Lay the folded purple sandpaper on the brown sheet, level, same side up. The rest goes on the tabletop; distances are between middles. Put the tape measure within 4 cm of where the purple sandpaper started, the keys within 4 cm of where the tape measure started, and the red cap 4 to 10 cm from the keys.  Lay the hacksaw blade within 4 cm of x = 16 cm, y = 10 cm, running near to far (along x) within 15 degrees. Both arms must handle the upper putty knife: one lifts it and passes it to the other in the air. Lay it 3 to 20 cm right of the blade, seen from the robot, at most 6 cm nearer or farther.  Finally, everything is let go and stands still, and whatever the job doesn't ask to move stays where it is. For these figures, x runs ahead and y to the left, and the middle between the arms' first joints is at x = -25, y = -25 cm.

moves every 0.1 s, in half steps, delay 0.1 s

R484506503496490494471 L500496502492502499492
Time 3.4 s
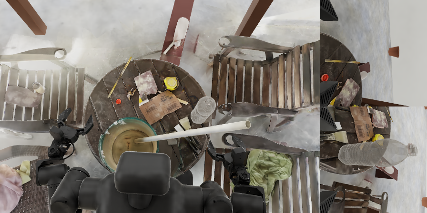C572 R576783301480558579597503522108e571733169 L408785337528527592596500471108e407761195

R468512506491480489471 L502492502484502495492
R428522523485472487460e612502550 L503476508476506496485e425478520
R399534538479468488460e642538600 L507468512470510496488e407480541
R385532549481466487460 L509468511468512498486
R396522560487470489460 L509466517470508498491
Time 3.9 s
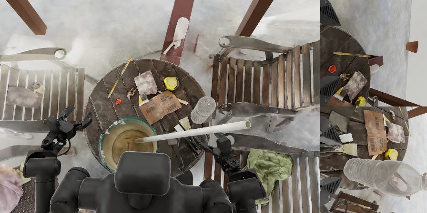C572 R558792306472573562591498542053e590739187 L411782338536548580593486467091e394759204

R407516565489470491460 L512466521472506498489
R421516570491474489468e546562693 L516466525474506498493
R424514578495474486474e530538692 L514470525478506500491
R428518578495472486486 L512474525482504499494
R426520582493470486500 L516482523482502497493e471486590
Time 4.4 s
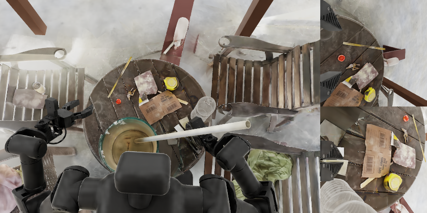C572 R539798319468582548579496561002e602754228 L415778341540565564591476467078e383761228

R426520586495468486500 L518482523486502497495e452460562
R429518592497468484500e492454661 L512494521482500497495
R438522587497468482500e489438649 L520498521478500498500
R449520594501466480500 L532498530474500498500e426398552
R449520594503466480500 L541504535468498498500e418364554
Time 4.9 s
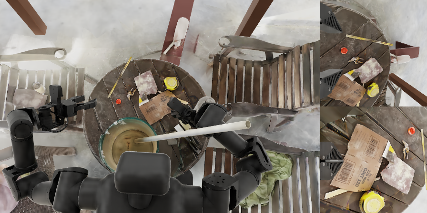C572 R520806342467589532555490583000e595746270 L422773348544575550590467471071e373750249

R447520600505460480500 L542522529468496500500
R448522606504456478500 L542526531474494500500
R460522611508456473500 L557528538476494500500
R464520611510456475500 L566530547476492500500
R474520604510456475500 L582542556480488499500
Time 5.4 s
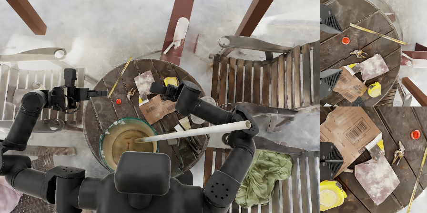C572 R506812368473593524515479597000e580731295 L436779356542585532591460487071e369736267

R479522600512456475500 L591552565486484499500
R485522591512456477500 L595562559492482499500
R490522583512456479500 L587568558498480500500
R498522560509466481500 L582576552502482500500
R503522538505474486500 L580582550506482500500
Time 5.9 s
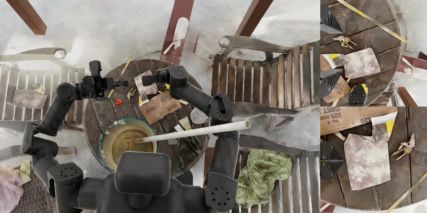C572 R501817388480595524475471592000e563725304 L456794372536587534592461503071e385748281

R501512518503486492500 L575592545510480499500
R505504508 L573598541514480499500
L554588524510486497500
L539574511506490498500
L513540507502492500500
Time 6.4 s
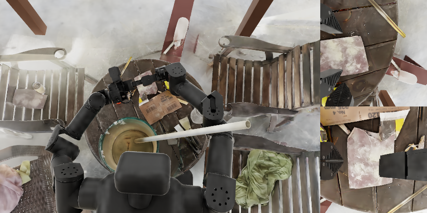C572 R501820391483595524465471589000e556726305 L472816385529581551590459515071e402761281

L510516495
hold
hold
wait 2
R502522498500502500500 L511520509500502500500
R504546496500506500500 L521542516500504498500
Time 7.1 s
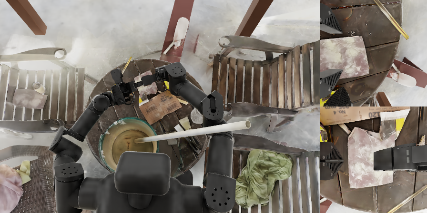C572 R501820392483595525466470589000e555726305 L474820385529581550590459515071e405763281

R503554492 L519546511
R501546492 L508540505498502500500
R502530498 L504528504
R502524496 L500522502
R494514494 L506514504
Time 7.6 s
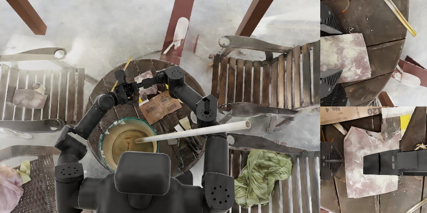C572 R502829392484595525467471590000e551730304 L477828387531581550589457514071e410763283

R483508491 L514508503
R481504491 L516508499
R479504490 L514508497
R481504491 L512508495
R483504491 L510508493
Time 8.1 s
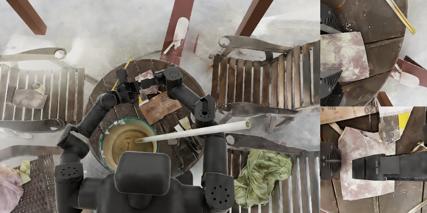C572 R501830391485595526468471590000e549731304 L479828389530581550590458514072e412763285

R483504489 L507508491
R483504489 L507508491
R483504489 L507508491
R483504489 L507508491
R483502491 L507508491
R483502491 L507508491
R485482487498500504500 L511480489500506500500
R485460483498502504500 L513452487500506500500
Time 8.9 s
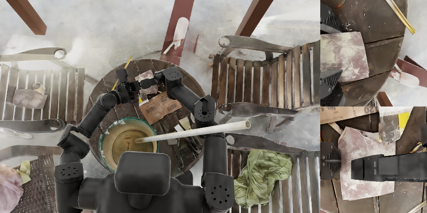C572 R501829390485596525469471591000e552730304 L479828388530582549590459514072e411762285

R498448472500512502500 L525440482500516498500
R507448457500522502500 L532444476500528498500
R506462445500524504500 L532456474502530498500
R506470445500524504500 L534468471502530498500
R508480443498524504500 L536480465500532498500
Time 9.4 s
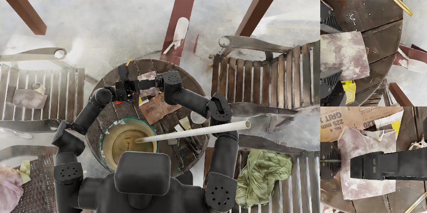C572 R506819381492596528489471595000e565727303 L484817382539582542591459495072e407758288

R506484445500524504500 L534480467500530498500
R506486445500526504500e519530483 L534484467500530498500
R506490445498526504500e513536481 L536488465500532498500
R504494446498526504500 L534492465500532500500
R504494446500526504500 L535494463500530498500
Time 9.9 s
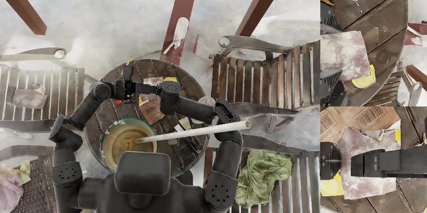C572 R512816368499596530514471595000e570732300 L491814375549582530586459471072e406753292

R502498448500524504500 L535496463500530498500
R502502448500524504500 L533500461498530500500
R502504450500526504500 L535500463498530500500
R507498455500528502500 L537502463500532498500
R511498457502532502500e501484508 L539506461498532496500
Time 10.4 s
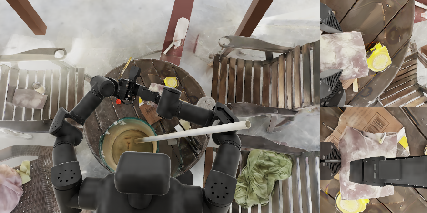C572 R515818355505596529534471589000e570738297 L497814368555582517576460449072e409748297

R512502451502536502500 L541510459498532498500
R510516449500538504500 L541524459498530498500
R508534447500538504500 L541536455496530498500
R503546462498526504500 L529542462496520498500
R496550476496514504500e512496499 L520542474498510498500
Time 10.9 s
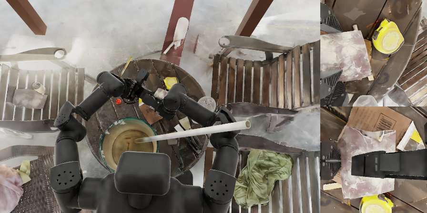C572 R519824344512595527555470578000e570742294 L504821361557582504563460433072e413745301

R494530494500506502500e513470515 L511534483498506498500
R507516508 L513524483496504498500
R522506494 L500508494
R536500477 L488500503
R527500480e538486493 L488500507
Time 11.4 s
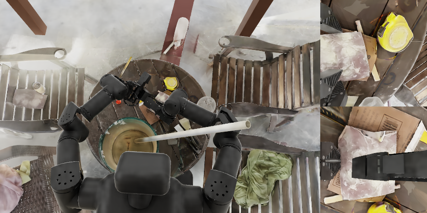C572 R521829342512595528557470577000e572741294 L504826360558581502561458432072e416746301

R509502489e516484503 L490500507
R502498502
hold
hold
hold
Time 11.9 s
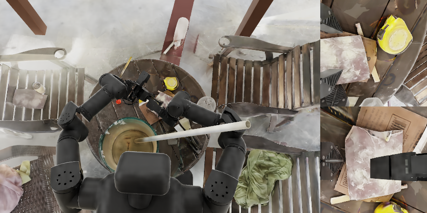C572 R523829340512595527557471576000e577739293 L503826361558581502561458432071e415745302

hold
R504472498502502502514 L494472502500500502495
R506444498502504502509 L490444505500498502495
R504442522511522507540 L460426535507490508474
R497452540519540513540e521492492 L426428554509486515476
R497474546521546514540e515506489 L403452567511484517470
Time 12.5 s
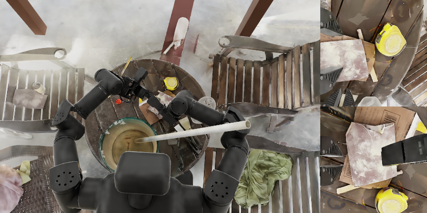C572 R523818344512594533571469563035e579738293 L494814365551586506567465435050e410741303

R498486552521546514540 L399476572511482515480
R498496554519546517540 L391506568509482517488
R498500558519546515540 L391516568509482517500
R494502559519546515535 L392526564509482517500
R492506559519546515523 L392532562507480518500
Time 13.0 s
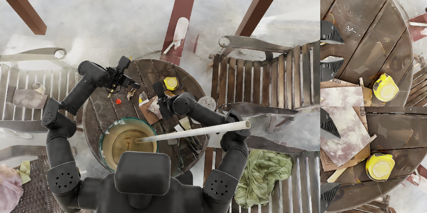C572 R522815359516588545592471525090e578742290 L469814382537591521580481443031e404736303

R496508558519546515511 L394536560507480518500
R494508559519546515500 L394536562509480517500
R496508558519546515500 L420534552507484516500
R494508559519546517500 L441530542507486514500
R498512558519546517500 L476514524504494506500
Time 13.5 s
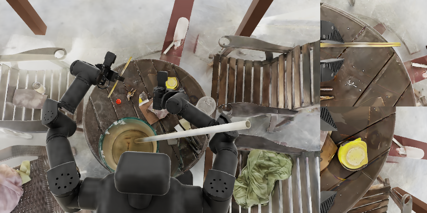C572 R521815377525581553596484479108e568748290 L443823397518593532590498457030e405735304

R498514556519546515500 L490506505
R501520542515538513500
R500522530511530511500
R505516512504516504500
R498508500
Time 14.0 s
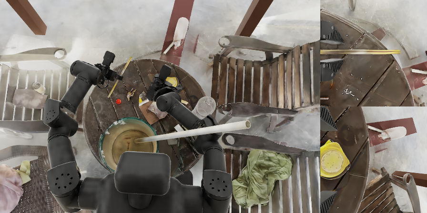C572 R521818389534576555585500447108e553751291 L441824398516593534591500458030e407735304

R500504498
hold
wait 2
R503526508 L507516510
R505552516498502502500 L513534517500498502500
R507550510 L509534509
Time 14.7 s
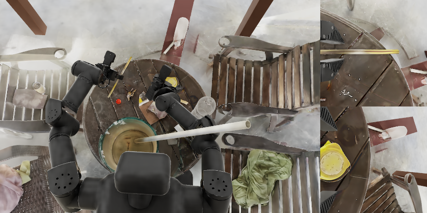C572 R522824391534577554584500446108e549751291 L443827401515593534591500458030e409736305

R502534506 L500524504
R500522504 L494516502
R502514502 L498512500
R502506502502500500460 L498506500500500500476
R500500502500500500460 L498502496498500500476
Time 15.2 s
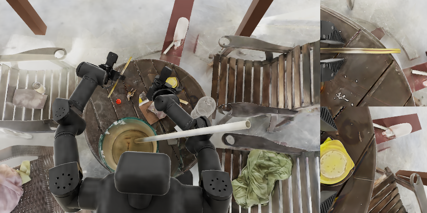C572 R522830392535577554584500446104e544751291 L443830402515593535591501459023e415736306

R500500498500500500460 L500504494498500500484
R500502498500500500473 L500504494
R504506496498500500479 L500504496
R502506496498500500479 L498506496
R502506496498500500479 L498504496
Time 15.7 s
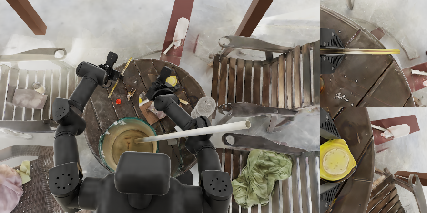C572 R522829392534576555584501446084e546751291 L443830402515593534591500459011e413736306

R502506496 L498504496
R502506496 L498504496
R502506496 L498504496
R502506496 L498504496
R502482496498496500490 L495478492
R500458496498490500490 L493452490498496500490
R475448508500470500490 L467446460498488498490
R447450514502452500490 L448454424498482496490
R431462513502446500490 L426478397498480498490
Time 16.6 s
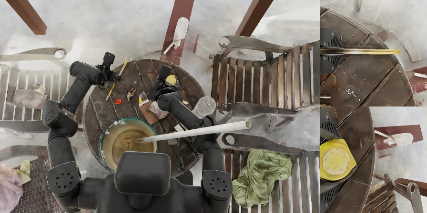C572 R516822391523578558593499464084e553750292 L435823390511594531595500467011e400738298

R425474512500446500490 L438486396502482498490
R422482508500446500490 L440490394504480498490
R425482510502446500490 L436492392506480500490
R430486507502446500490 L436494390506482500490
R436486505504446500490 L438496388504482502490
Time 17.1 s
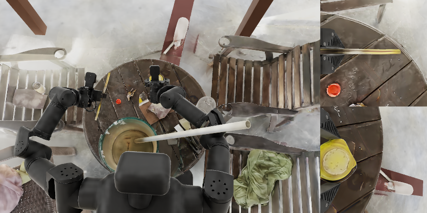C572 R495821391490579560599500515084e559744295 L418822362506594535599499486011e376743272

R446490504504448500490 L447508402504484502490e440468398
R454496501504448502490 L458520417504488502490e458466419
R468506502506454502490 L479530453502492500490
R486518505506462500490 L493534484
R494528504502476500490 L502522504
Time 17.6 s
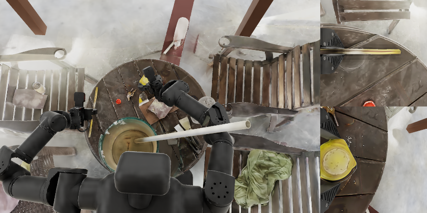C572 R484823389464577552584502555084e561739298 L408827345501593537600501495011e365738254

R501528508502490500490 L500516504
R496518506e485516493 L503504508502498500516
R496514502 L503496508502498500516
R494504500500502502520 L500496506500500500513
R494500500500500500520 L498496506500500500506
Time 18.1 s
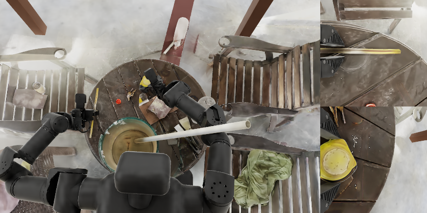C572 R484829390461577550579501561086e558741298 L408830344501593536600501495024e366740253

R496500500500500500517 L501496508
R496498502500500502508 L503496508
R498496502 L500496506
R496496500 L498496504
L500496504
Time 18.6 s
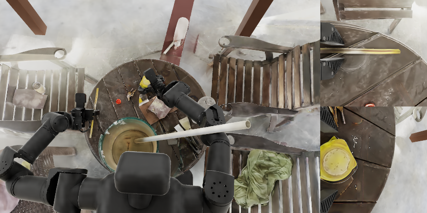C572 R484829390460577550579501561104e558741298 L409830345501593536600501496026e366740254

L500498502
L500498500
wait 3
R502470500 L506476504502502500510
R502440500 L515450509504506500510
R511406485502500494477 L553454534510514497526
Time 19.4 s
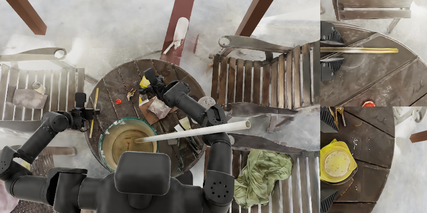C572 R484824389461577550580502560104e562739298 L410825345502593537600501494033e367741256

R521394462499502486477 L590468555514520497522
R535408431497498484463 L615482558512522495518
R546428414497496486474 L613488562512520495509
R563456401495498488471e575510462 L613490562512518495500
R567466397495498490481e575520452 L613490560510518497500
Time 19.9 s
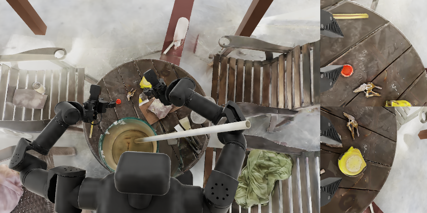C572 R495804371472583547580493560061e579733294 L436821360512588547597499477058e377750266

R568484393494500494488 L611490560510520497500
R571488397496500496500 L611490560512520497500e572530555
R579500396 L586500548510516497500e559522542
R581506398496500498500 L569508537506512498500
R583512398494504500500 L530508522504506500500
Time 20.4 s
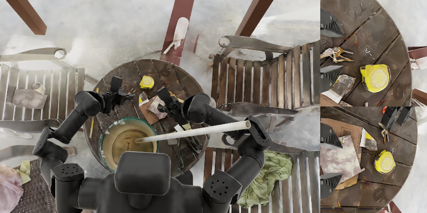C572 R514802344475586544580493560049e600733277 L460820374521583552593500462058e391757277

R583514402496504502500e579482398 L514500505
R585524399496506502500e576470388
R585528399496508502500
R587534399496508502500
R591538399496510502500
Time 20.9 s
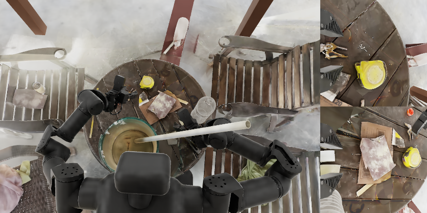C572 R535806321474586545583497555049e617722253 L462820375522583552592499461058e393757279

R590546395494514502500
R591550397494516502500
R572552416494516500500
R557550434492514499500
R528530466496508498500
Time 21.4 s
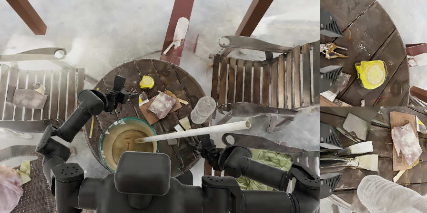C572 R554817301478586546590500544049e624705237 L462820375522583552592500461058e393757279

R513514485
hold
hold
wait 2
R494518504 L498522504498500502500
R489534511498500502500 L498542506
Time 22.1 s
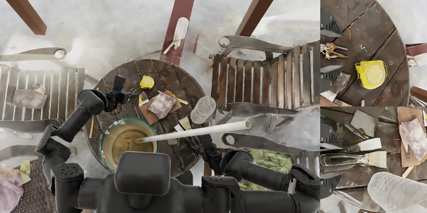C572 R555819300479586546591499542049e624705237 L461822375521583552592501461058e393757279

R492534507 L504542502
R496526504 L504532498
R498518500 L504522496
R500514498 L504520496
R502508498500500500462 L504510496498500500462
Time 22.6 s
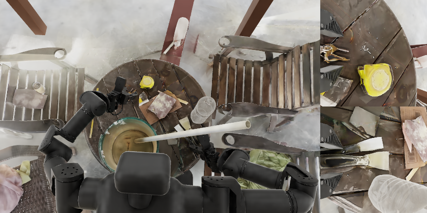C572 R554825301479587545591500543049e623711239 L461829376521583552592501461058e395758279

R500502498500500500462 L504504496498500500462
R498500500500500500471 L504502498500500498472
R500500500500500500486 L502500498500500498484
R500500500500500500486 L502502498500500500484
R500500500500500500486 L502502498500500500484
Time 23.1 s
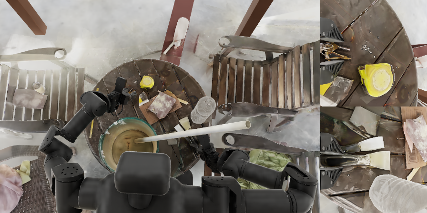C572 R554826301478587545591500542025e623712239 L461829376521583551592501461037e395758280

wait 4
L500476500
L502452500
L529420514498510502490
L556402522494518504490
L589416542496522502490
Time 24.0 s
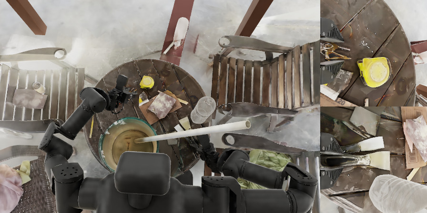C572 R554826301478587545591500542025e623712239 L468817375523586546589500455038e400755286

L604448548496522502490
L612482544494520502490
L612496546496520502490
L609512542500518502490
L609520542504516500490
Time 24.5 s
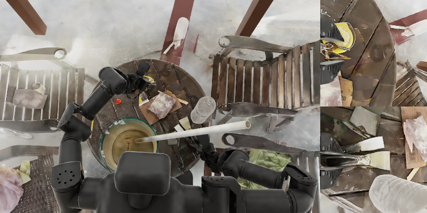C572 R554826301478587545591500542025e623712239 L497812386531587538579499438038e422745302

L605536534506516498490
L601542533508514497490
L570550521508510497490
L543548513506506498490
L507546510
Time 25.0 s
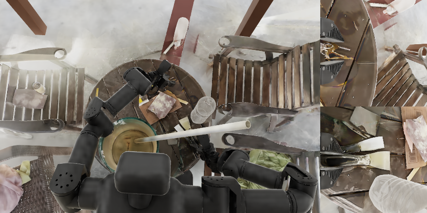C572 R554826301478587545591500542025e623712239 L522823391541583538571497430038e444740306

L488532507506500506490
L485514509504500506490
L496504502e500490504
L496498504
L493496511
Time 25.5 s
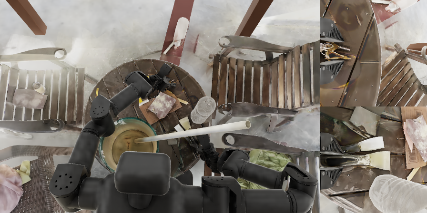C572 R554826301478587545591500542025e623712239 L521828391540583539571500429038e447738306

L497496508
L498496506
L500496504
hold
hold
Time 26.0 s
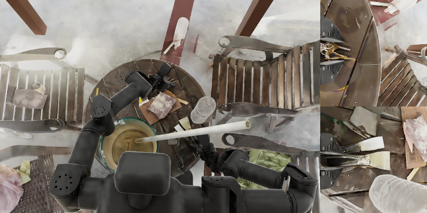C572 R554826301478587545591500542025e623712239 L521827392539583540571500429038e447737306

hold
L498506502
L498512502
L498512498500500500518
L500508496498500500518
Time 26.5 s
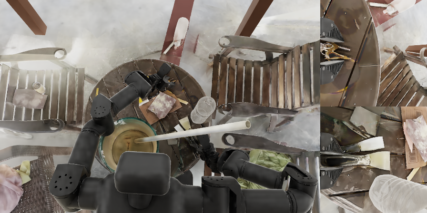C572 R554826301478587545591500542025e623712239 L520828393540582541571501430039e447737306

L500506496498500500514
L500504498498500502506
hold
hold
hold
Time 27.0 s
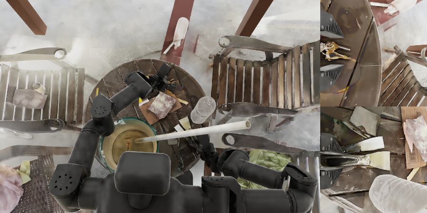C572 R554826301478587545591500542025e623712239 L520829392539582541571501430054e443737307

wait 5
L496472500
L494446498
L455432493502504498500
L416438476500508496500
L385462468500508498500
L397470460500508498500
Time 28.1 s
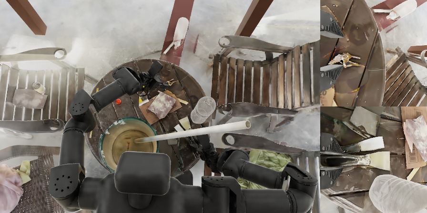C572 R554826301478587545591500542025e623712239 L503816388541583539569500427054e421734307

L396486450500506498500
L394494450502506496500e382510449
L394504446502506496500e389512436
L394506444500504496500
L396506444502504496500
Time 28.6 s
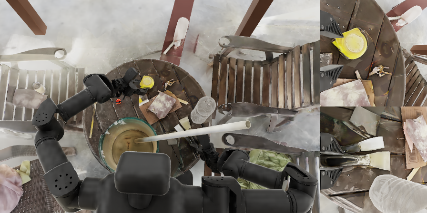C572 R554826301478587545591500542025e623712239 L474815376544582537565499424054e390733295

L392510446504504498500
L393520440502506498500
L393522442502506496500
L412526454e453496437
L433530467500504500500e473504454
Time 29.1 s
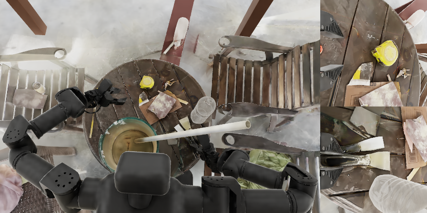C572 R554826301478587545591500542025e623712239 L446819363547580538562500422054e372729279

L473514484
L488506497
hold
hold
hold
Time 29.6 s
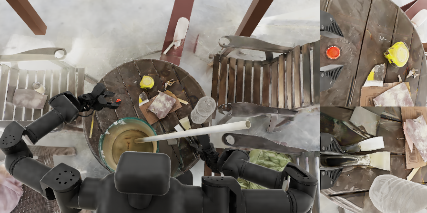C572 R554826301478587545591500542025e623712239 L443820361548579537561500421054e370730275

hold
L508518501
L514538503
L510540499
L500534496
L498522498
L500518498
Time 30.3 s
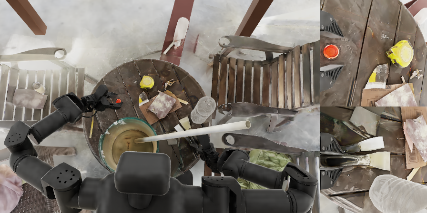C572 R554826301478587545591500542025e623712239 L445827362549579538561500421054e372733277

L500510498500500500460
L498504498500500500460
L498502498498500500470
L498504498498500500488
L498504498500500500487
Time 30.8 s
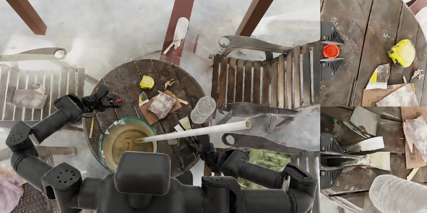C572 R554826301478587545591500542025e623712239 L446828362549579537561500421028e372734277

L498502498500500500487
L498504496
L498502498
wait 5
L502476498
L508450499498498500490
L561432512500490494490
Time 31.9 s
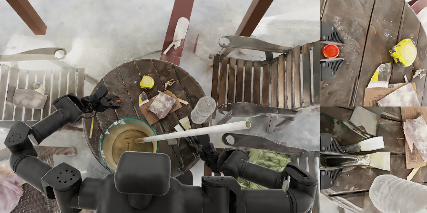C572 R554826301478587545591500542025e623712239 L445826360548580536562498421028e373734278

L610428520499482490490
L640442518497486492490
L638452524498488494490
L640460528498492496490e580548554
L633468532500494498490e592550555
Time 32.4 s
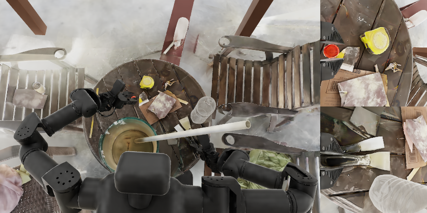C572 R554826301478587545591500542025e623712239 L475815365545580539572493431028e384737288

L635476534500498498490
L631484534
L633488540502506500490
L629498539502510502490
L623512539506516504490
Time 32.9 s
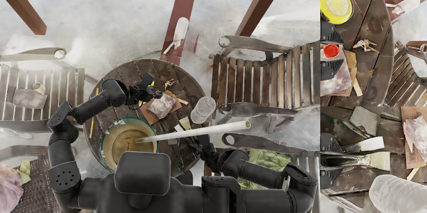C572 R554826301478587545591500542025e623712239 L510814372546581537569493428028e412744300

L623522539508520501490e632494526
L597538533508520501490e615500510
L578548524508518499490
L534548520506508500490
L511538509
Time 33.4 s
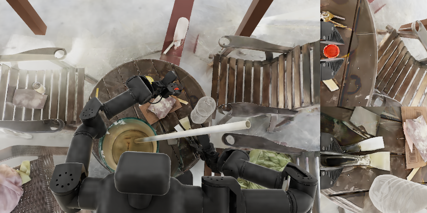C572 R554826301478587545591500542025e623712239 L533824378552579534556499417028e437743305

L498526506
L506516498
L508504499500500498515
L508498499500500498515
L506496500502500500512
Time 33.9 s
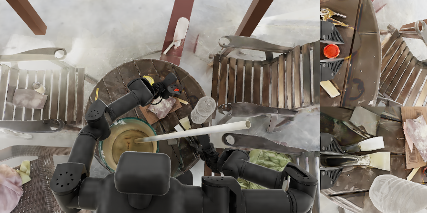C572 R554826301478587545591500542025e623712239 L532829379551579534557499418037e441745304

L506494500502500500505
L506496500
L504496502
L504496502
L506496502
L504496500
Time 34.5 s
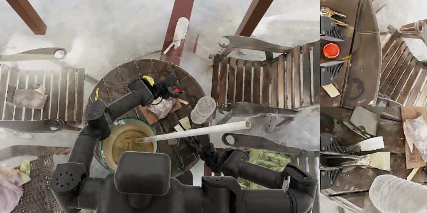C572 R554826301478587545591500542025e623712239 L532828379551579535557500418042e441745304

hold
hold
hold
hold
L498476500498504500500
L496450500498508500500
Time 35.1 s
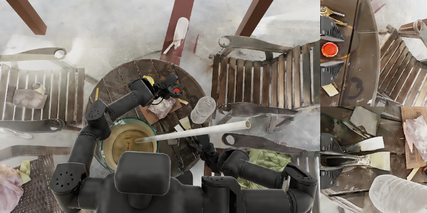C572 R554826301478587545591500542025e623711239 L532828378551579533556499417042e438742305

L466422499498524502506
L437412485494540506506
R498472500500498500490 L409424485499542508507
R496444500500494500490 L410434473500542504505
R450432530502474500490 L403450461500540502500
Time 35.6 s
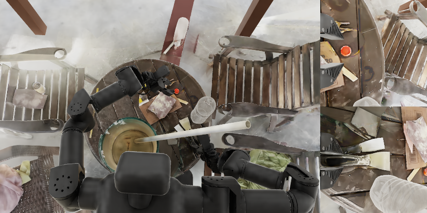C572 R554823300478587544590501543025e623711239 L518810374556582515531496405048e424733309

R407436549502456502490 L403450461502538500500
R383440577504452506490 L403454457504536498500
R386452589504454504490 L402458455504536496500e409484469
R391456602506456504490 L404460453504534496500e417490464
R396458606506458502490 L410458453504530494500
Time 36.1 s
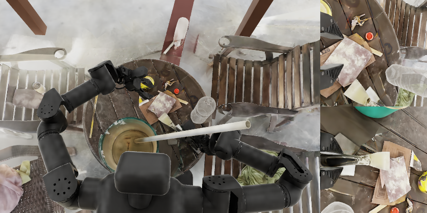C572 R531811312462588530567503574025e619721251 L492798363559581496497498400050e400725305

R404462613506460502490e424578608 L431470461504526496500
R404464615506462502490e416554609 L450482474502522498500
R410466613504466502490 L477492484500514500500
R412468609502466500490 L490498499
R429474592504472498490
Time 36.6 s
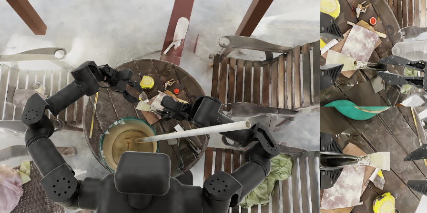C572 R505804341452587514533502595025e600734278 L479793356560579486479499402050e389723300

R441480569504474500490
R471492536502486500490
R495496514
hold
hold
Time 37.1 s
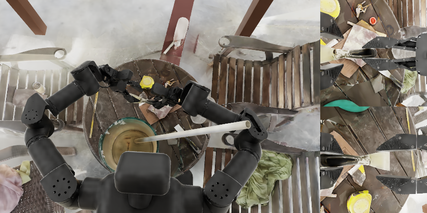C572 R498801349451587510522501598025e591731289 L479793355560579486478499402050e390723300

L520524493
L537546485
L536550477
L525540484
L517528491
L514522493500500498500
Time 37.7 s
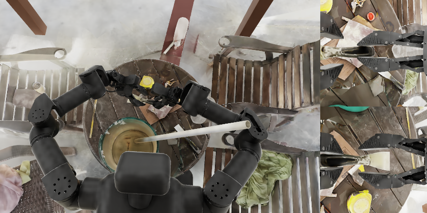C572 R498801349451587511522501598025e591731289 L486802352560579486478500402050e393726301

L506512496500500498460
L502506498500500500460
L500502500500500500470
L500500498500500500487
L502500498500500500487
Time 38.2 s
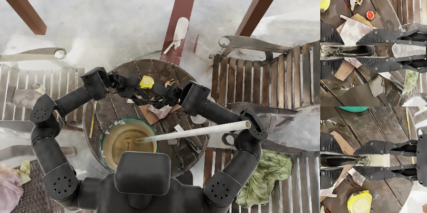C572 R498801349451587510522501598025e591731289 L487803352560579487478501402024e394728301

L502502498498500500487
R500500502500500500522
R498500502500500500522
R498500500500500500518
R498502498500500500507
hold
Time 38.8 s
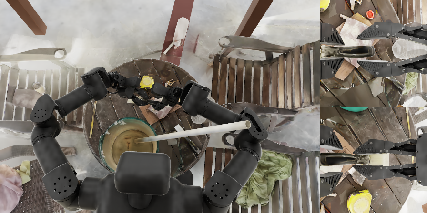C572 R498801349451587511522500598046e591730289 L487803352560579486478500403024e394728301

hold
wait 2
R516470501
R530440504
R539424515 L480508495502500502490
R535430511 L459516491
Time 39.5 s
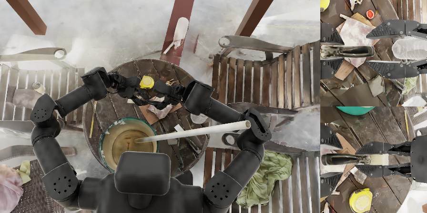C572 R502792349451587510522501598046e594727289 L486803351560579486478500403024e392728300

R521460508 L425532484500500506490
R508484505 L404540475501500508490
L392544472500498506490
L393544470500498506490
L393548470500500506490
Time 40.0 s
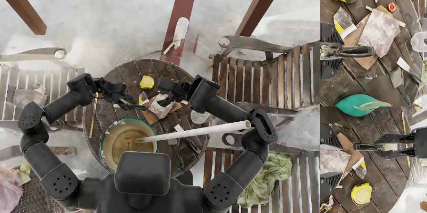C572 R505787350451587511522500598046e596723288 L462813346556582488479500402024e382728292

L398548471500500506490e462516453
L424552480e479522465
L457550489
L484542497
L492534501
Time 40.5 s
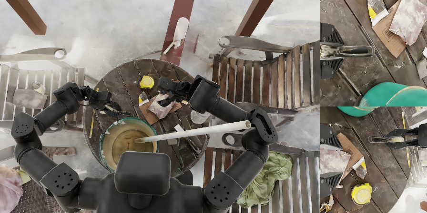C572 R505787350451587511522500598046e596723288 L445825342554584488479499402024e377731285

L500522500
L498518500
L498514498502500502519
L496510496500500502519
L496506494498500502515
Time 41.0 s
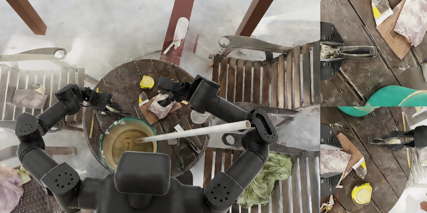C572 R505787350451587511522500598046e596723288 L446828342554584488479500402037e379733286

L498502500500500502506
hold
hold
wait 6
L500474500
L500450500
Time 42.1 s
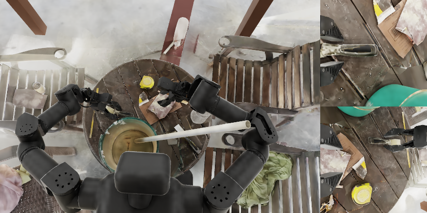C572 R505787350451587511522500598046e596723288 L445827341553584488479499402042e377731285

L492416505
L484394507
L481406511
L483428511
L488464505
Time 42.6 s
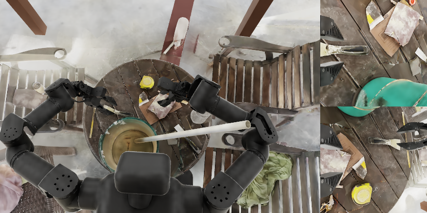C572 R505787350451587511522500598046e596723288 L442808342553584488479499402042e372724282

L496486504
hold
hold
hold
hold
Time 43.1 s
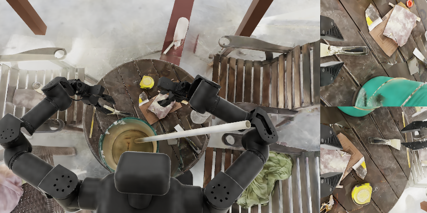C572 R505787350451587511522500598046e596723288 L441805343553584488479500402042e371723281

hold
hold
hold
hold
hold
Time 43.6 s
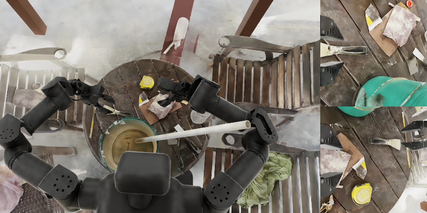C572 R505787350451587511522500598046e596723288 L441805343553584488479500402042e371723281

hold
hold
hold
hold
hold
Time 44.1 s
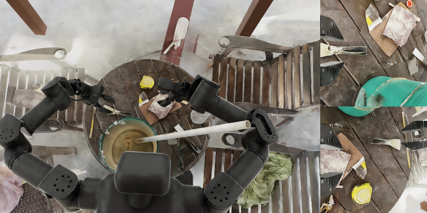C572 R505787350451587511522500598046e596723288 L441805343553584488479500402042e371723281

done
